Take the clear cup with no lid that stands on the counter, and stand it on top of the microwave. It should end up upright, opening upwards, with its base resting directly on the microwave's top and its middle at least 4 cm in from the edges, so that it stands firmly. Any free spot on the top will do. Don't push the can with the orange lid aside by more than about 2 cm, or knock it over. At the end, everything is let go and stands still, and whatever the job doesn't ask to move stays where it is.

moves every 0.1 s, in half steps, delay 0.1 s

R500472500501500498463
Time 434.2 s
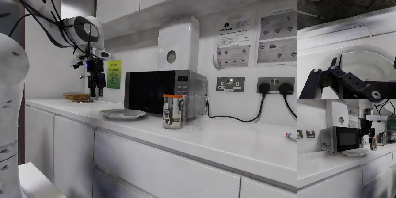C503 R442515410509600501434505575088e397415301

R500444500502502499463
R516402494506504491465
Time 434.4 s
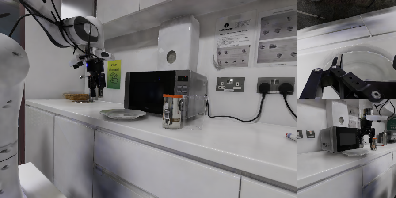C503 R442515410509600501434505575081e397416301

R533368486512508487475
R575376466513512483484
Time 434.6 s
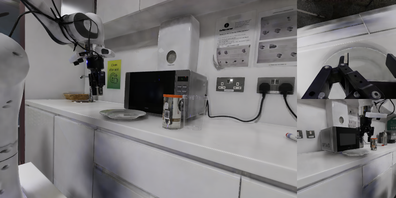C503 R443509411510599503434505575062e396416300

R610398451515514481493
R636440439513514481500
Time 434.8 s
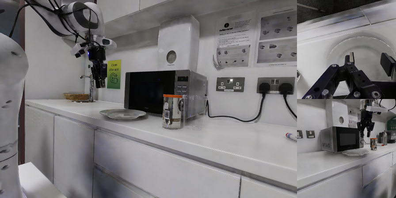C503 R448500410514599507436504577051e393418296

R645470435513512481500
R649492436514510479500
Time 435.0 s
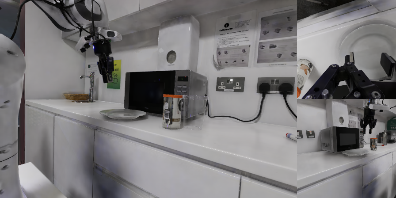C503 R458495407519598509440504580051e391419294

R651500439516508479500
R648502440516508479500
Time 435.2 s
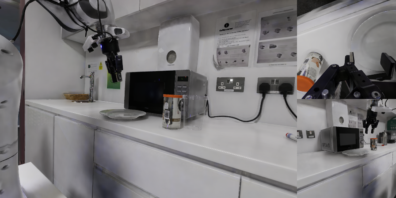C503 R469495403524596512443504582051e390420293

R648498440516506479500
R646498441516506479500
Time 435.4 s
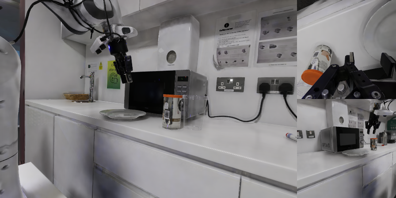C503 R484495397530594516447502585051e389420294

R647498444514508479500
R649500446514508479500
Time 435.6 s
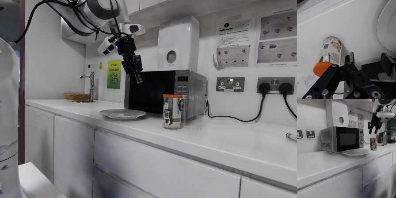C503 R492495394534592519448501586051e390419295

R653502447514508479500
R655504448513508481500
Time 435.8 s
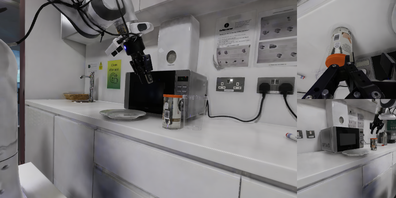C503 R505494389541588523452500588051e391418298

R655504448511508480500
R656504450511508480500
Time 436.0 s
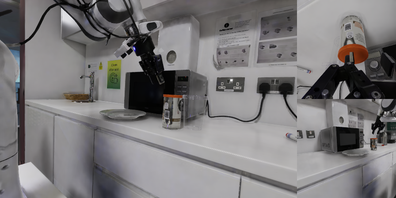C503 R516495385545585525454498589051e395416300

R660502451511506480500
R645500460508506484500
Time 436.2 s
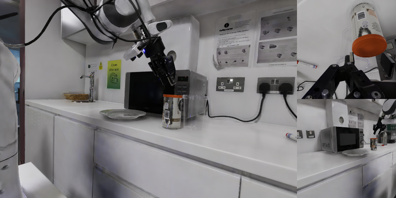C503 R526495381550582528457496590051e400415303

R630500464508506486500
R599498477505504489500
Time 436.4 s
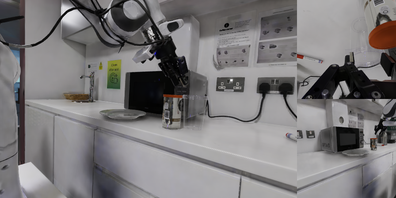C503 R534495378553580528458496591051e404413305

R576496487504502491500
R548494498503498495500
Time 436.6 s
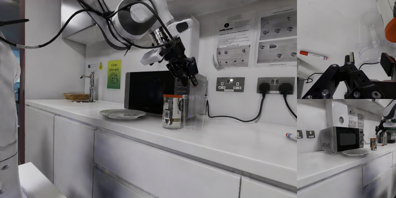C503 R541496376556578528460496591051e408413307

R530492506
R517490507
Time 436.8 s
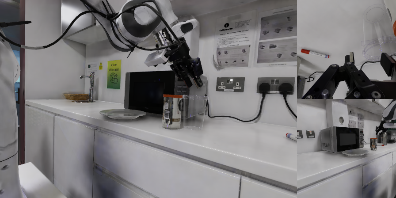C503 R544496375557577529460495592051e411412308

R513490506
R512490503
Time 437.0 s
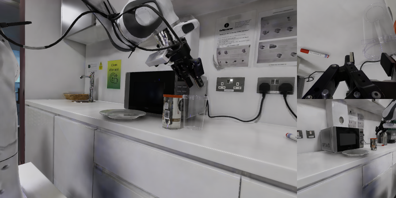C503 R544496375557577529460495591051e411412308

R510492503
R510494503
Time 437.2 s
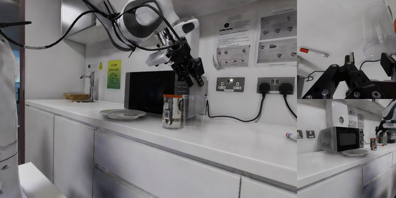C503 R544496376557577529459495591051e412412308

R508496502
R504500501
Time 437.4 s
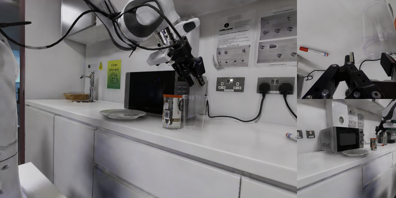C503 R545495376557577530459495591051e412412308

hold
hold
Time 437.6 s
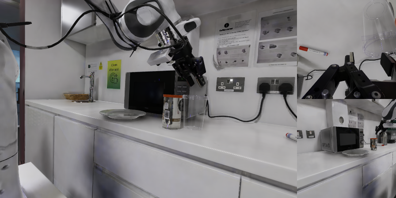C503 R545495376557577530459495591051e412412308

hold
hold
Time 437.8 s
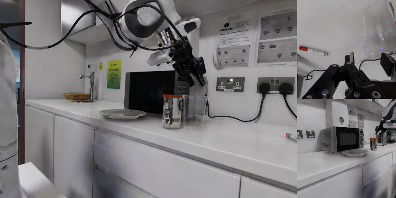C503 R546495376557577530459495591051e412412308

hold
R511512507
R521524514
R534540521
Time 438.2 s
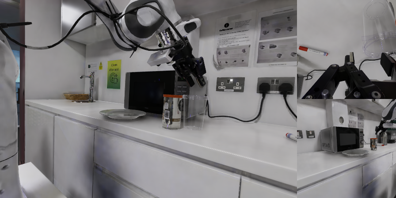C503 R546495376557576530459495591051e413412309

R539546523
R536542520
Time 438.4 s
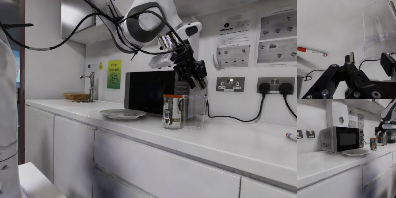C503 R548498377557576531459495591051e416412311

R535536517
R531528516
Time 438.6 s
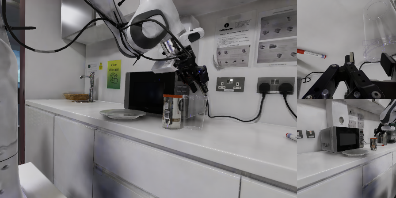C503 R550501379557577530459495591051e420412313

R527522513
R524518512
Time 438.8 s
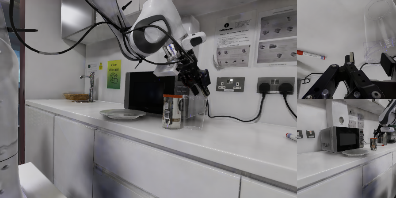C503 R552504380557577530459495591051e423412316

R520516509
R514512508
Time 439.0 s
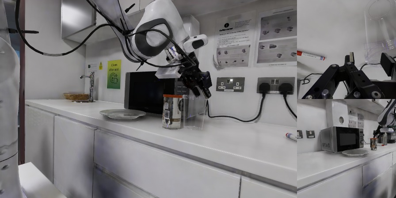C503 R554505381557577530459495591051e425412318

R513512507
R513512507
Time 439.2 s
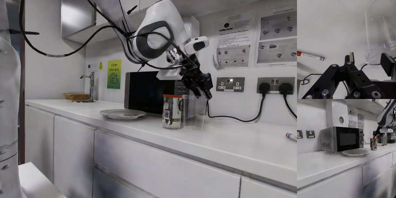C503 R554506381557577530459495591051e426412318

R513512507
R511508505498500499460
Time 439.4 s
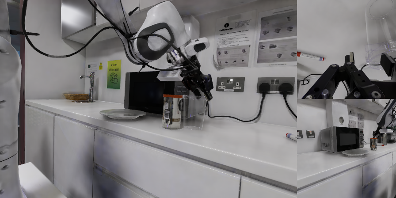C503 R555507382557577530459495591051e427412319

R507506504498500499460
R504502501500502500460
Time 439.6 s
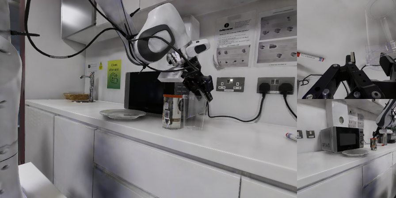C503 R556508382557577530459495591043e428412320

R502500501500500500463
R502500501500500500471
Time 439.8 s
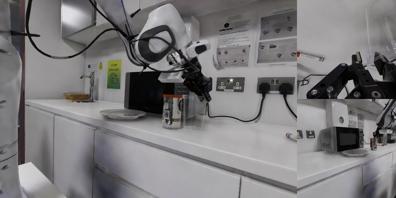C503 R556508382557577530459496591020e428412321

R500500500500500500481
R500500500500500500490
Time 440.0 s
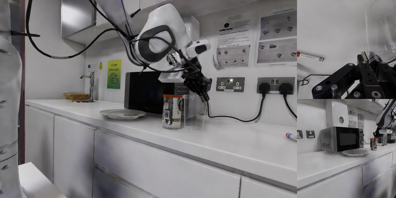C503 R556508382557577530459496591011e429412321

R500500500500500500490
R500500500500500500490
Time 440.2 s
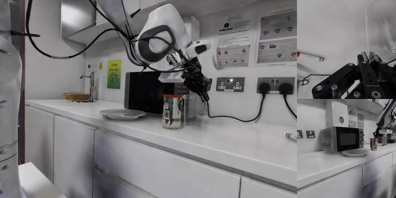C503 R556508382557577530459496591011e429412321

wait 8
R500476500
R500454500
R499410502
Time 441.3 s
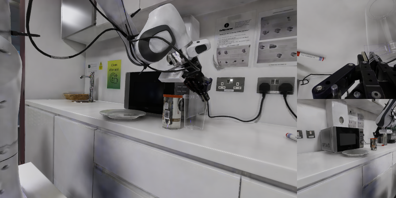C503 R557506383558576530458496591011e428412321

R494374500501498502490
R487344501501494504490
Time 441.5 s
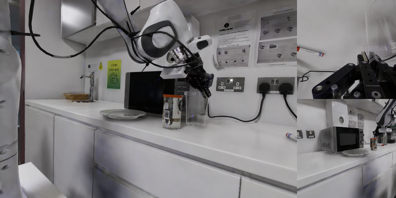C503 R558502384558576530458497591011e427412320

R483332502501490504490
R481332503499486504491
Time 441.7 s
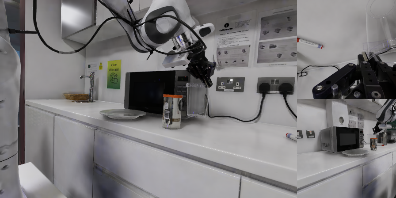C503 R559491385557576532456495590006e424412316

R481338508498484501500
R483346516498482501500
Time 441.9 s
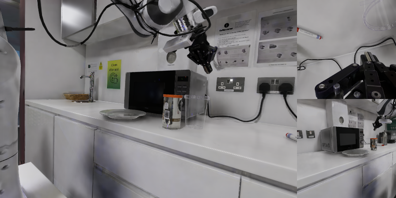C503 R559478385556576534454495588001e421412313

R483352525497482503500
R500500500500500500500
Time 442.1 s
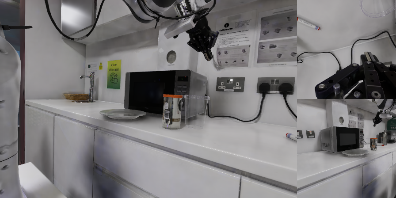C503 R558463387555575537449495586001e419412310

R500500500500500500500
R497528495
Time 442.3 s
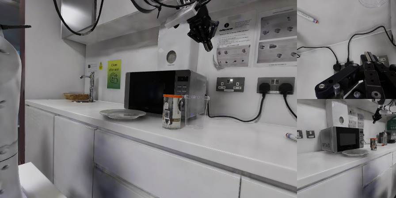C503 R558461387555575537449495586001e418412310

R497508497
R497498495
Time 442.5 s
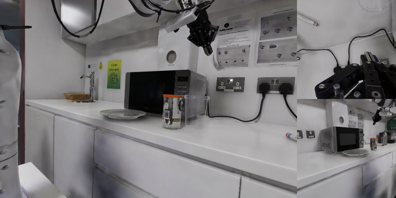C503 R558463387555575537449495586001e419412310

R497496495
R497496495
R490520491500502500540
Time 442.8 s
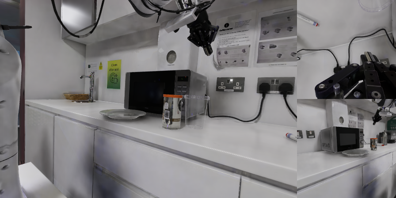C503 R559463387555575537449495586001e419412311

R483542485500504500540
R472578480499508502540
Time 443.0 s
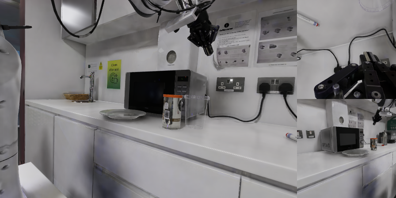C503 R559464387555575536449495586008e419412311

R459606475499510502538
R452620471499512502530
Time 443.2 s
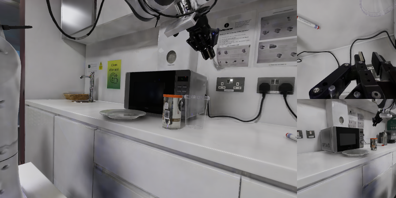C503 R558469386555575536450495587025e419412311

R447626467498512501521
R448610470499512502512
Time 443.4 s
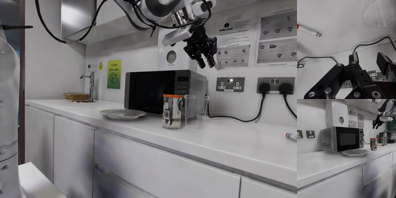C503 R555481383556576533453495588047e418412311

R453592475499510502500
R461564482500508500500
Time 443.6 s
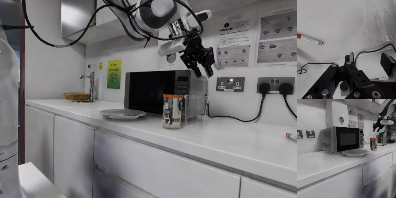C503 R553487382556576532455495589051e418412311

R469546485
R478526490
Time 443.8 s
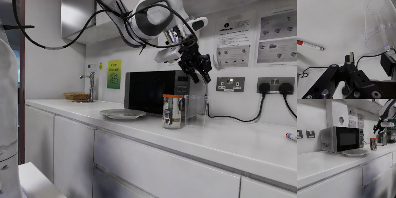C503 R551492380556577531457495590051e418412311

R483512493
R486504496
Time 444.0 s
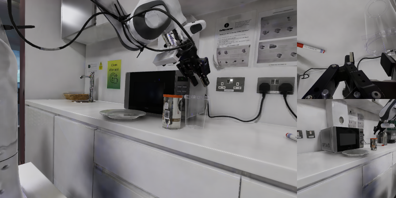C503 R550494380556577531457495590051e417412312

R488500497
R488500497
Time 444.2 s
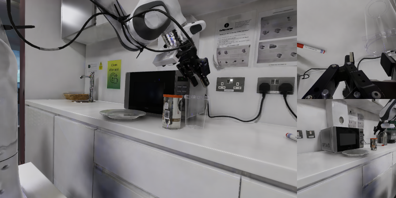C503 R550495380557576531457495590051e417412312

R486502496
R488502497
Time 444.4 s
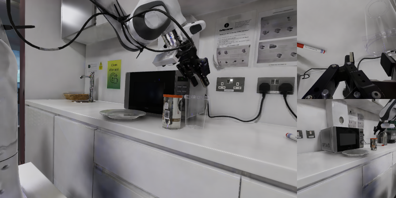C503 R550495380557576530457496590051e417412312

R488500497
R492498498
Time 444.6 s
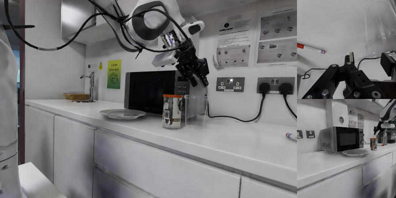C503 R549495380557576530458496591051e417412311

R496498499
hold
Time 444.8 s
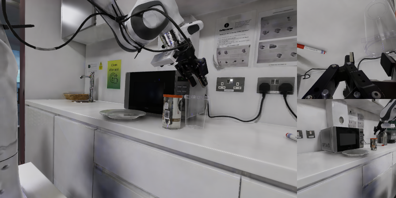C503 R549495379557576530458496591051e416412311

hold
hold
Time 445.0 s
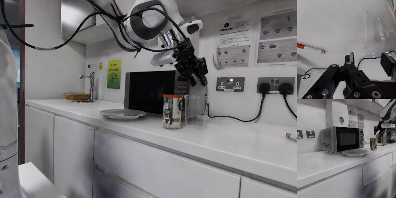C503 R548495379557576530458495591051e416412311

hold
R513514507
R523528514
R535542524
R544552530
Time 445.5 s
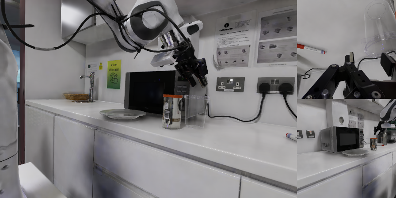C503 R549496380557576530458496591051e417412312

R544548528
R547540527
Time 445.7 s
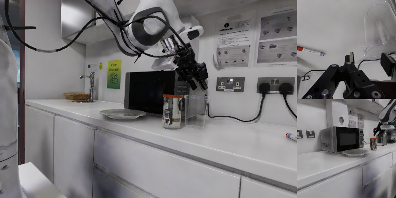C503 R550499381557576530458495591051e419412314

R548532523
R544526522
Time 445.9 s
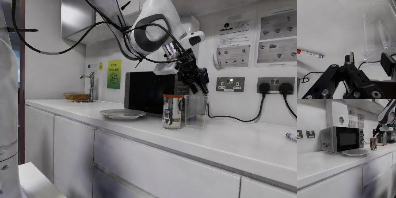C503 R552503383557577530459494591051e423412317

R540522519
R537520518
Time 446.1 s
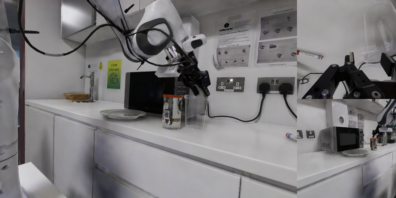C503 R554504384557577530459494591051e425412318

R531514515
R531514515
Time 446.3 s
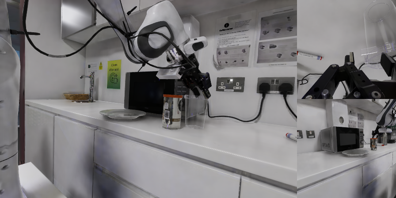C503 R554505384557577530459494591051e427412320

R532514513
R532516513
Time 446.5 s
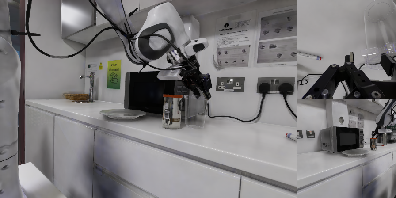C503 R555506385557577531459494591051e428412321

R528512512
R526508511497498497460
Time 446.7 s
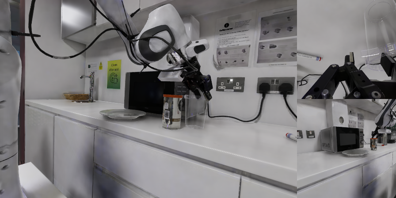C503 R556507385556577531459494591051e429412322

R523506508497498497460
R521504508499498498460
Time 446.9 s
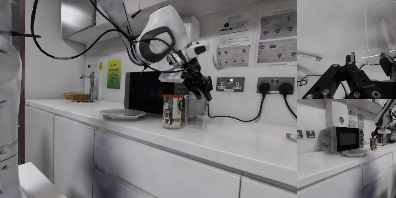C503 R557508386557577530459494591039e429413322

R519502505498498499462
R519502507498498499471
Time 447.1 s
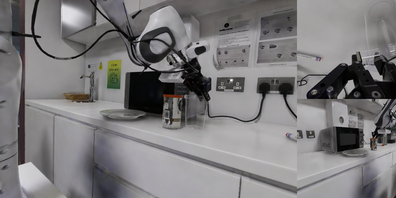C503 R557508386557576531459494591020e430413323

R517502507496498499481
R511504505498500499490
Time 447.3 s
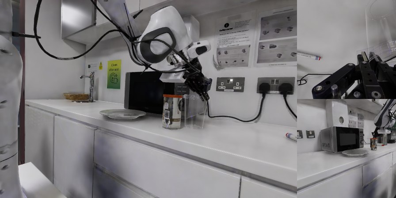C503 R558507386557576531458495591011e430413323

R506504502498500499491
R501504498500500500491
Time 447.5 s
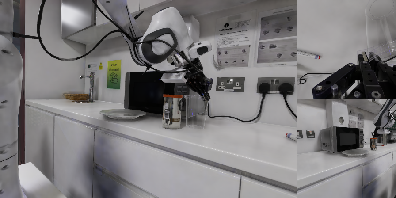C503 R559507387557576530458495591010e431413324

R497504497
R497504497
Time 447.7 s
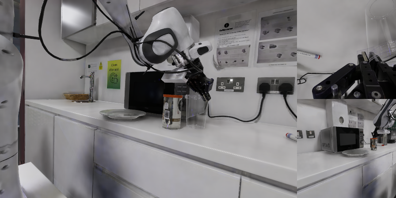C503 R559507387557576530458495591010e431413325

R497504497
R497504497
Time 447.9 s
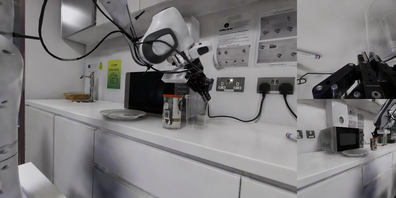C503 R559507387557576530458495591010e431413325

R497504497
R497504497
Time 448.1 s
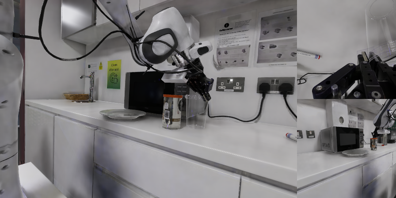C503 R559507387557576530458495591010e431413325

R497504497
R497504497
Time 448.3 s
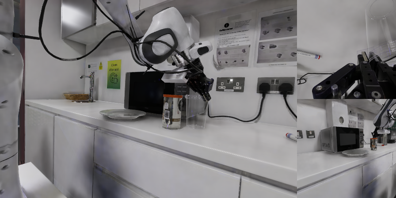C503 R559507387557576530458495591010e431413325

R497504497
R496504499
R496504499
R496504499
R495478497
R495452495
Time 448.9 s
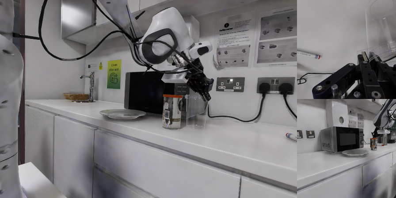C503 R559507387557576531458495591010e431413325

R493408494499498502491
R493364494
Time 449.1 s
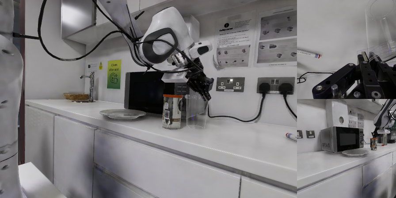C503 R560507387557576530457497590010e431413324

R492328500503494503491
R489312503504490501491
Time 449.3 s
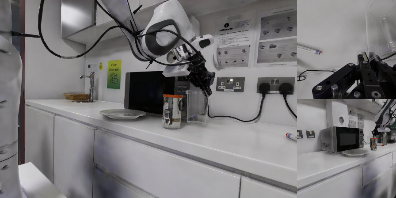C503 R560499386557577530456497590010e428412321

R486312507502488501491
R485318509500486500491
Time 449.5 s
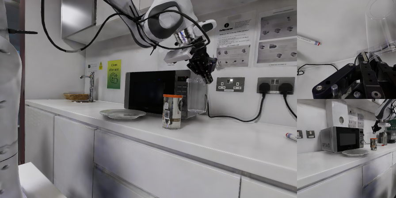C503 R560487387555576533454495589010e425412317

R486324515498486499491
R486328521498484499491
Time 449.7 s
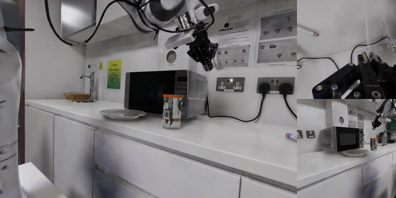C503 R559472388554576536450495586010e421412313

R485332533498484499491
R485334542498484499491
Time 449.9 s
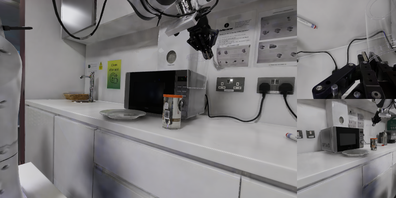C503 R559464389553576537447495585010e420412312

R482342561499484502491
R480350577499486502491
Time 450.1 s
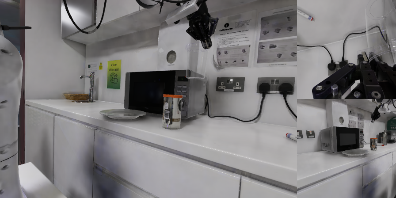C503 R557450393551576540443495582010e420412311

R481384605499486502491
R483414626498486499491
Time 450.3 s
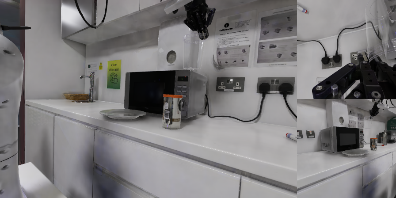C503 R554441399549576543439495579010e421412313

R485450643498486501491
R487470650496488501491
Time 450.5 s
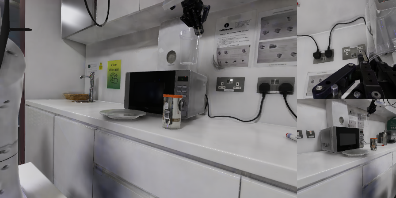C503 R552437410547576545435495576010e423412317

R489478650498488501491
R490478648498490501491
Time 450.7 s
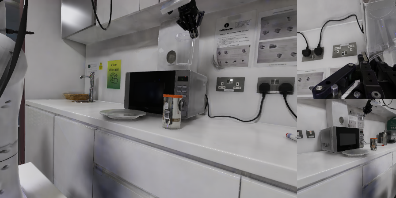C503 R550438421545576547432496573010e426412323

R490478632
R490480617
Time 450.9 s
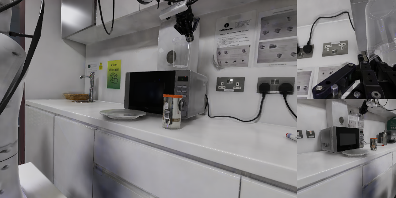C503 R549438432543576548429496570010e429413328

R492488591
R493494573501506502491
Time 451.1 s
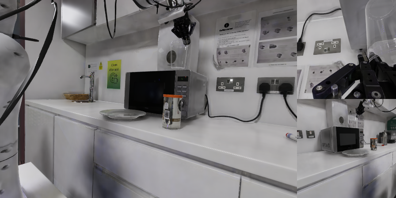C503 R548439439543576548428497569010e431414332

R498500547501508502491
R500502531502508501491
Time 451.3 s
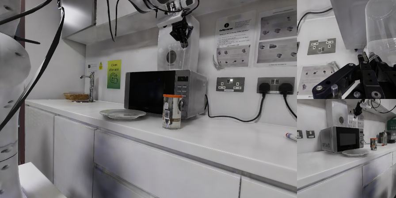C503 R547441445542577548428496569010e432415335

R504500518502508499491
R506498510502508499491
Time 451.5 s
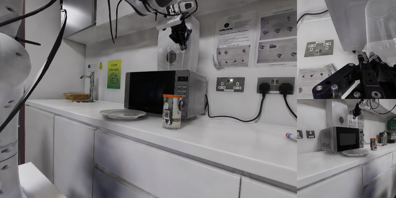C503 R546443447542577548428496569010e433415337

R503498503502508499491
R502502501502508501491
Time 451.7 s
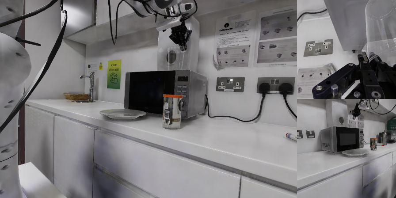C503 R547443448542577548428496569010e433415337

R502502501502508501491
R500502500500506500491
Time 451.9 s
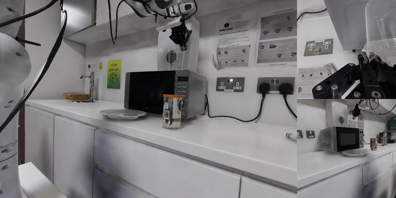C503 R547443448542577549428496569010e433416337

R500502500500506500491
R500502500500506500491
R500502500500506500491
R500502500500506500540
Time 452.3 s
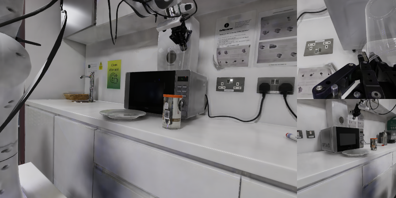C503 R547443448542576549428496569010e433416337

R501502498500506500540
R501502498500504500539
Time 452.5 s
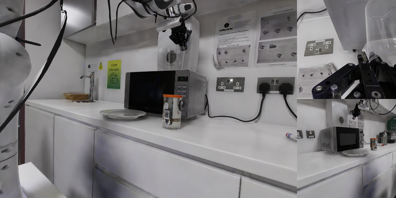C503 R547444448543577548429496570016e433416337

R503492497500504500530
R503486495502502499521
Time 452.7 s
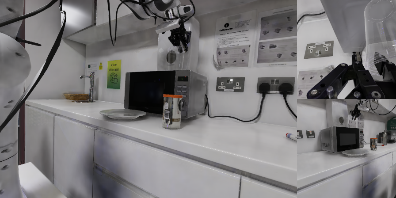C503 R547446449543577547430496571038e433416337

R502484494502500499513
R499484496
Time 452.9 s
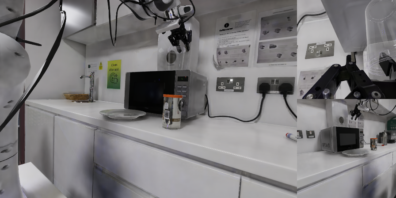C503 R547445448543577547430496572048e433416337

R497488497
R494490498
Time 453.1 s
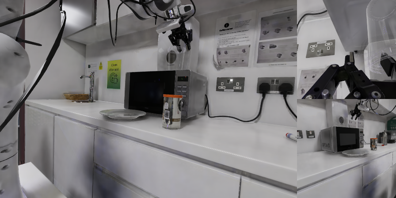C503 R548444448544576547430496572051e433416337

R496496499
hold
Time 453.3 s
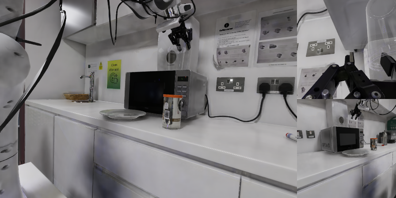C503 R547443448544576548430495572051e433415337

R498504499
R498504499
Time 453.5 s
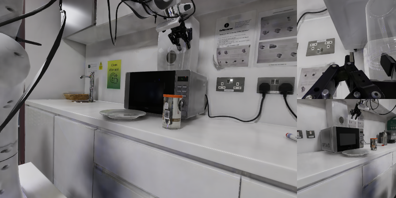C503 R547443448544576548430495572051e433415337

R498504499
R489490487
R478474475
R462450457
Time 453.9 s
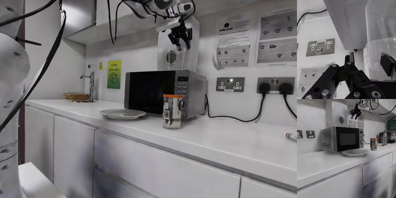C503 R547443448544576548430495572051e433415336

R449432441
R440422428
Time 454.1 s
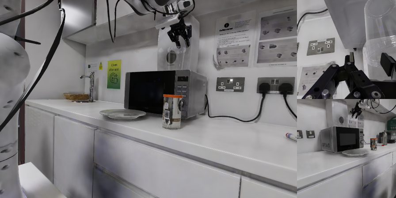C503 R544437445543576548430495571051e431414333

R434422422
R440436430498502501538
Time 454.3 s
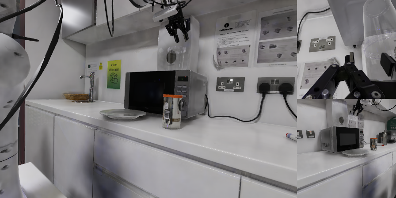C503 R541432441543576549429495571051e429413330

R447452441498502501538
R467478462498504501535
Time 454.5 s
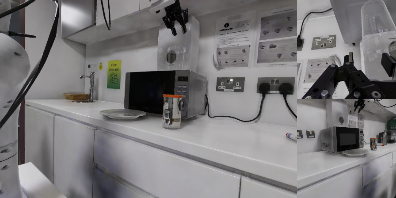C503 R537426436543576549429495570058e426412326

R483498479499504502526
R494510490499506502517
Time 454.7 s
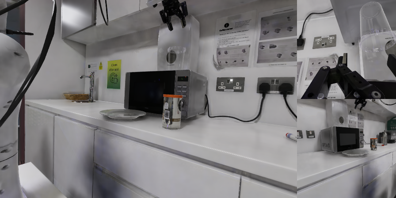C503 R534422433543576549428495570075e424412323

R502516494498506501509
R503512497
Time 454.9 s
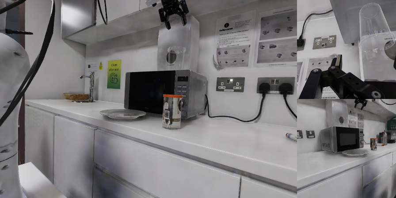C503 R533423433542576549429495570088e423412322

R503510497
R503506497
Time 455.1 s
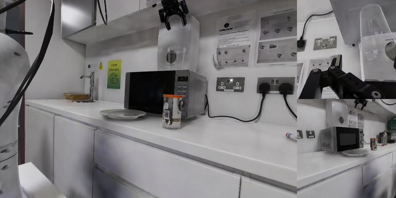C503 R533423432543577548429496570088e423412322

R501502498
R501500498
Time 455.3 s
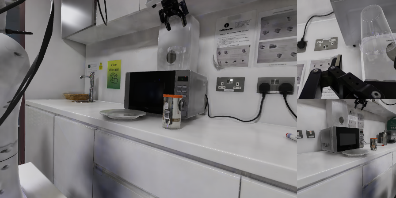C503 R533424432543577547430496571088e423412322

hold
hold
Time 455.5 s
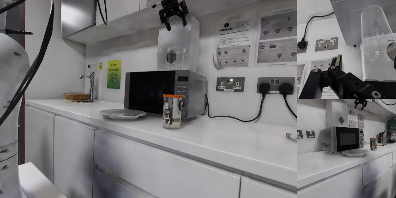C503 R534424432543577547430496572088e423412322

hold
hold
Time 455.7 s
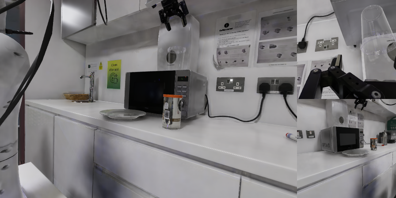C503 R534424432543577547430496572088e423412322

hold
hold
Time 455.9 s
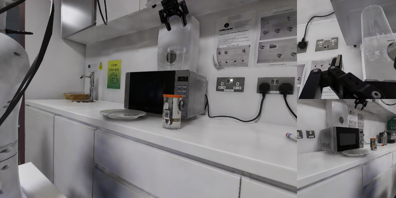C503 R534424432543577547430496572088e423412322

hold
hold
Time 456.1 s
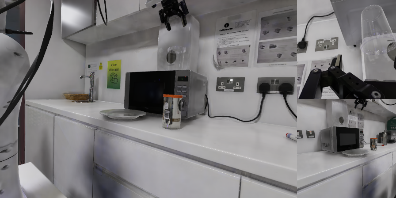C503 R533424432543577547430496572088e423412322

hold
hold
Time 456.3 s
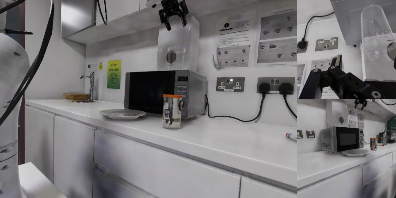C503 R533424432543577547430496572088e423412322

hold
hold
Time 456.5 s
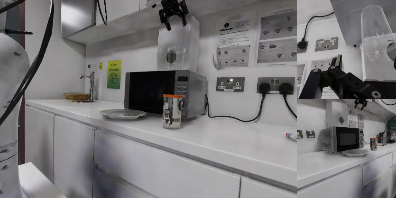C503 R533424432543577547430496572088e423412322

done
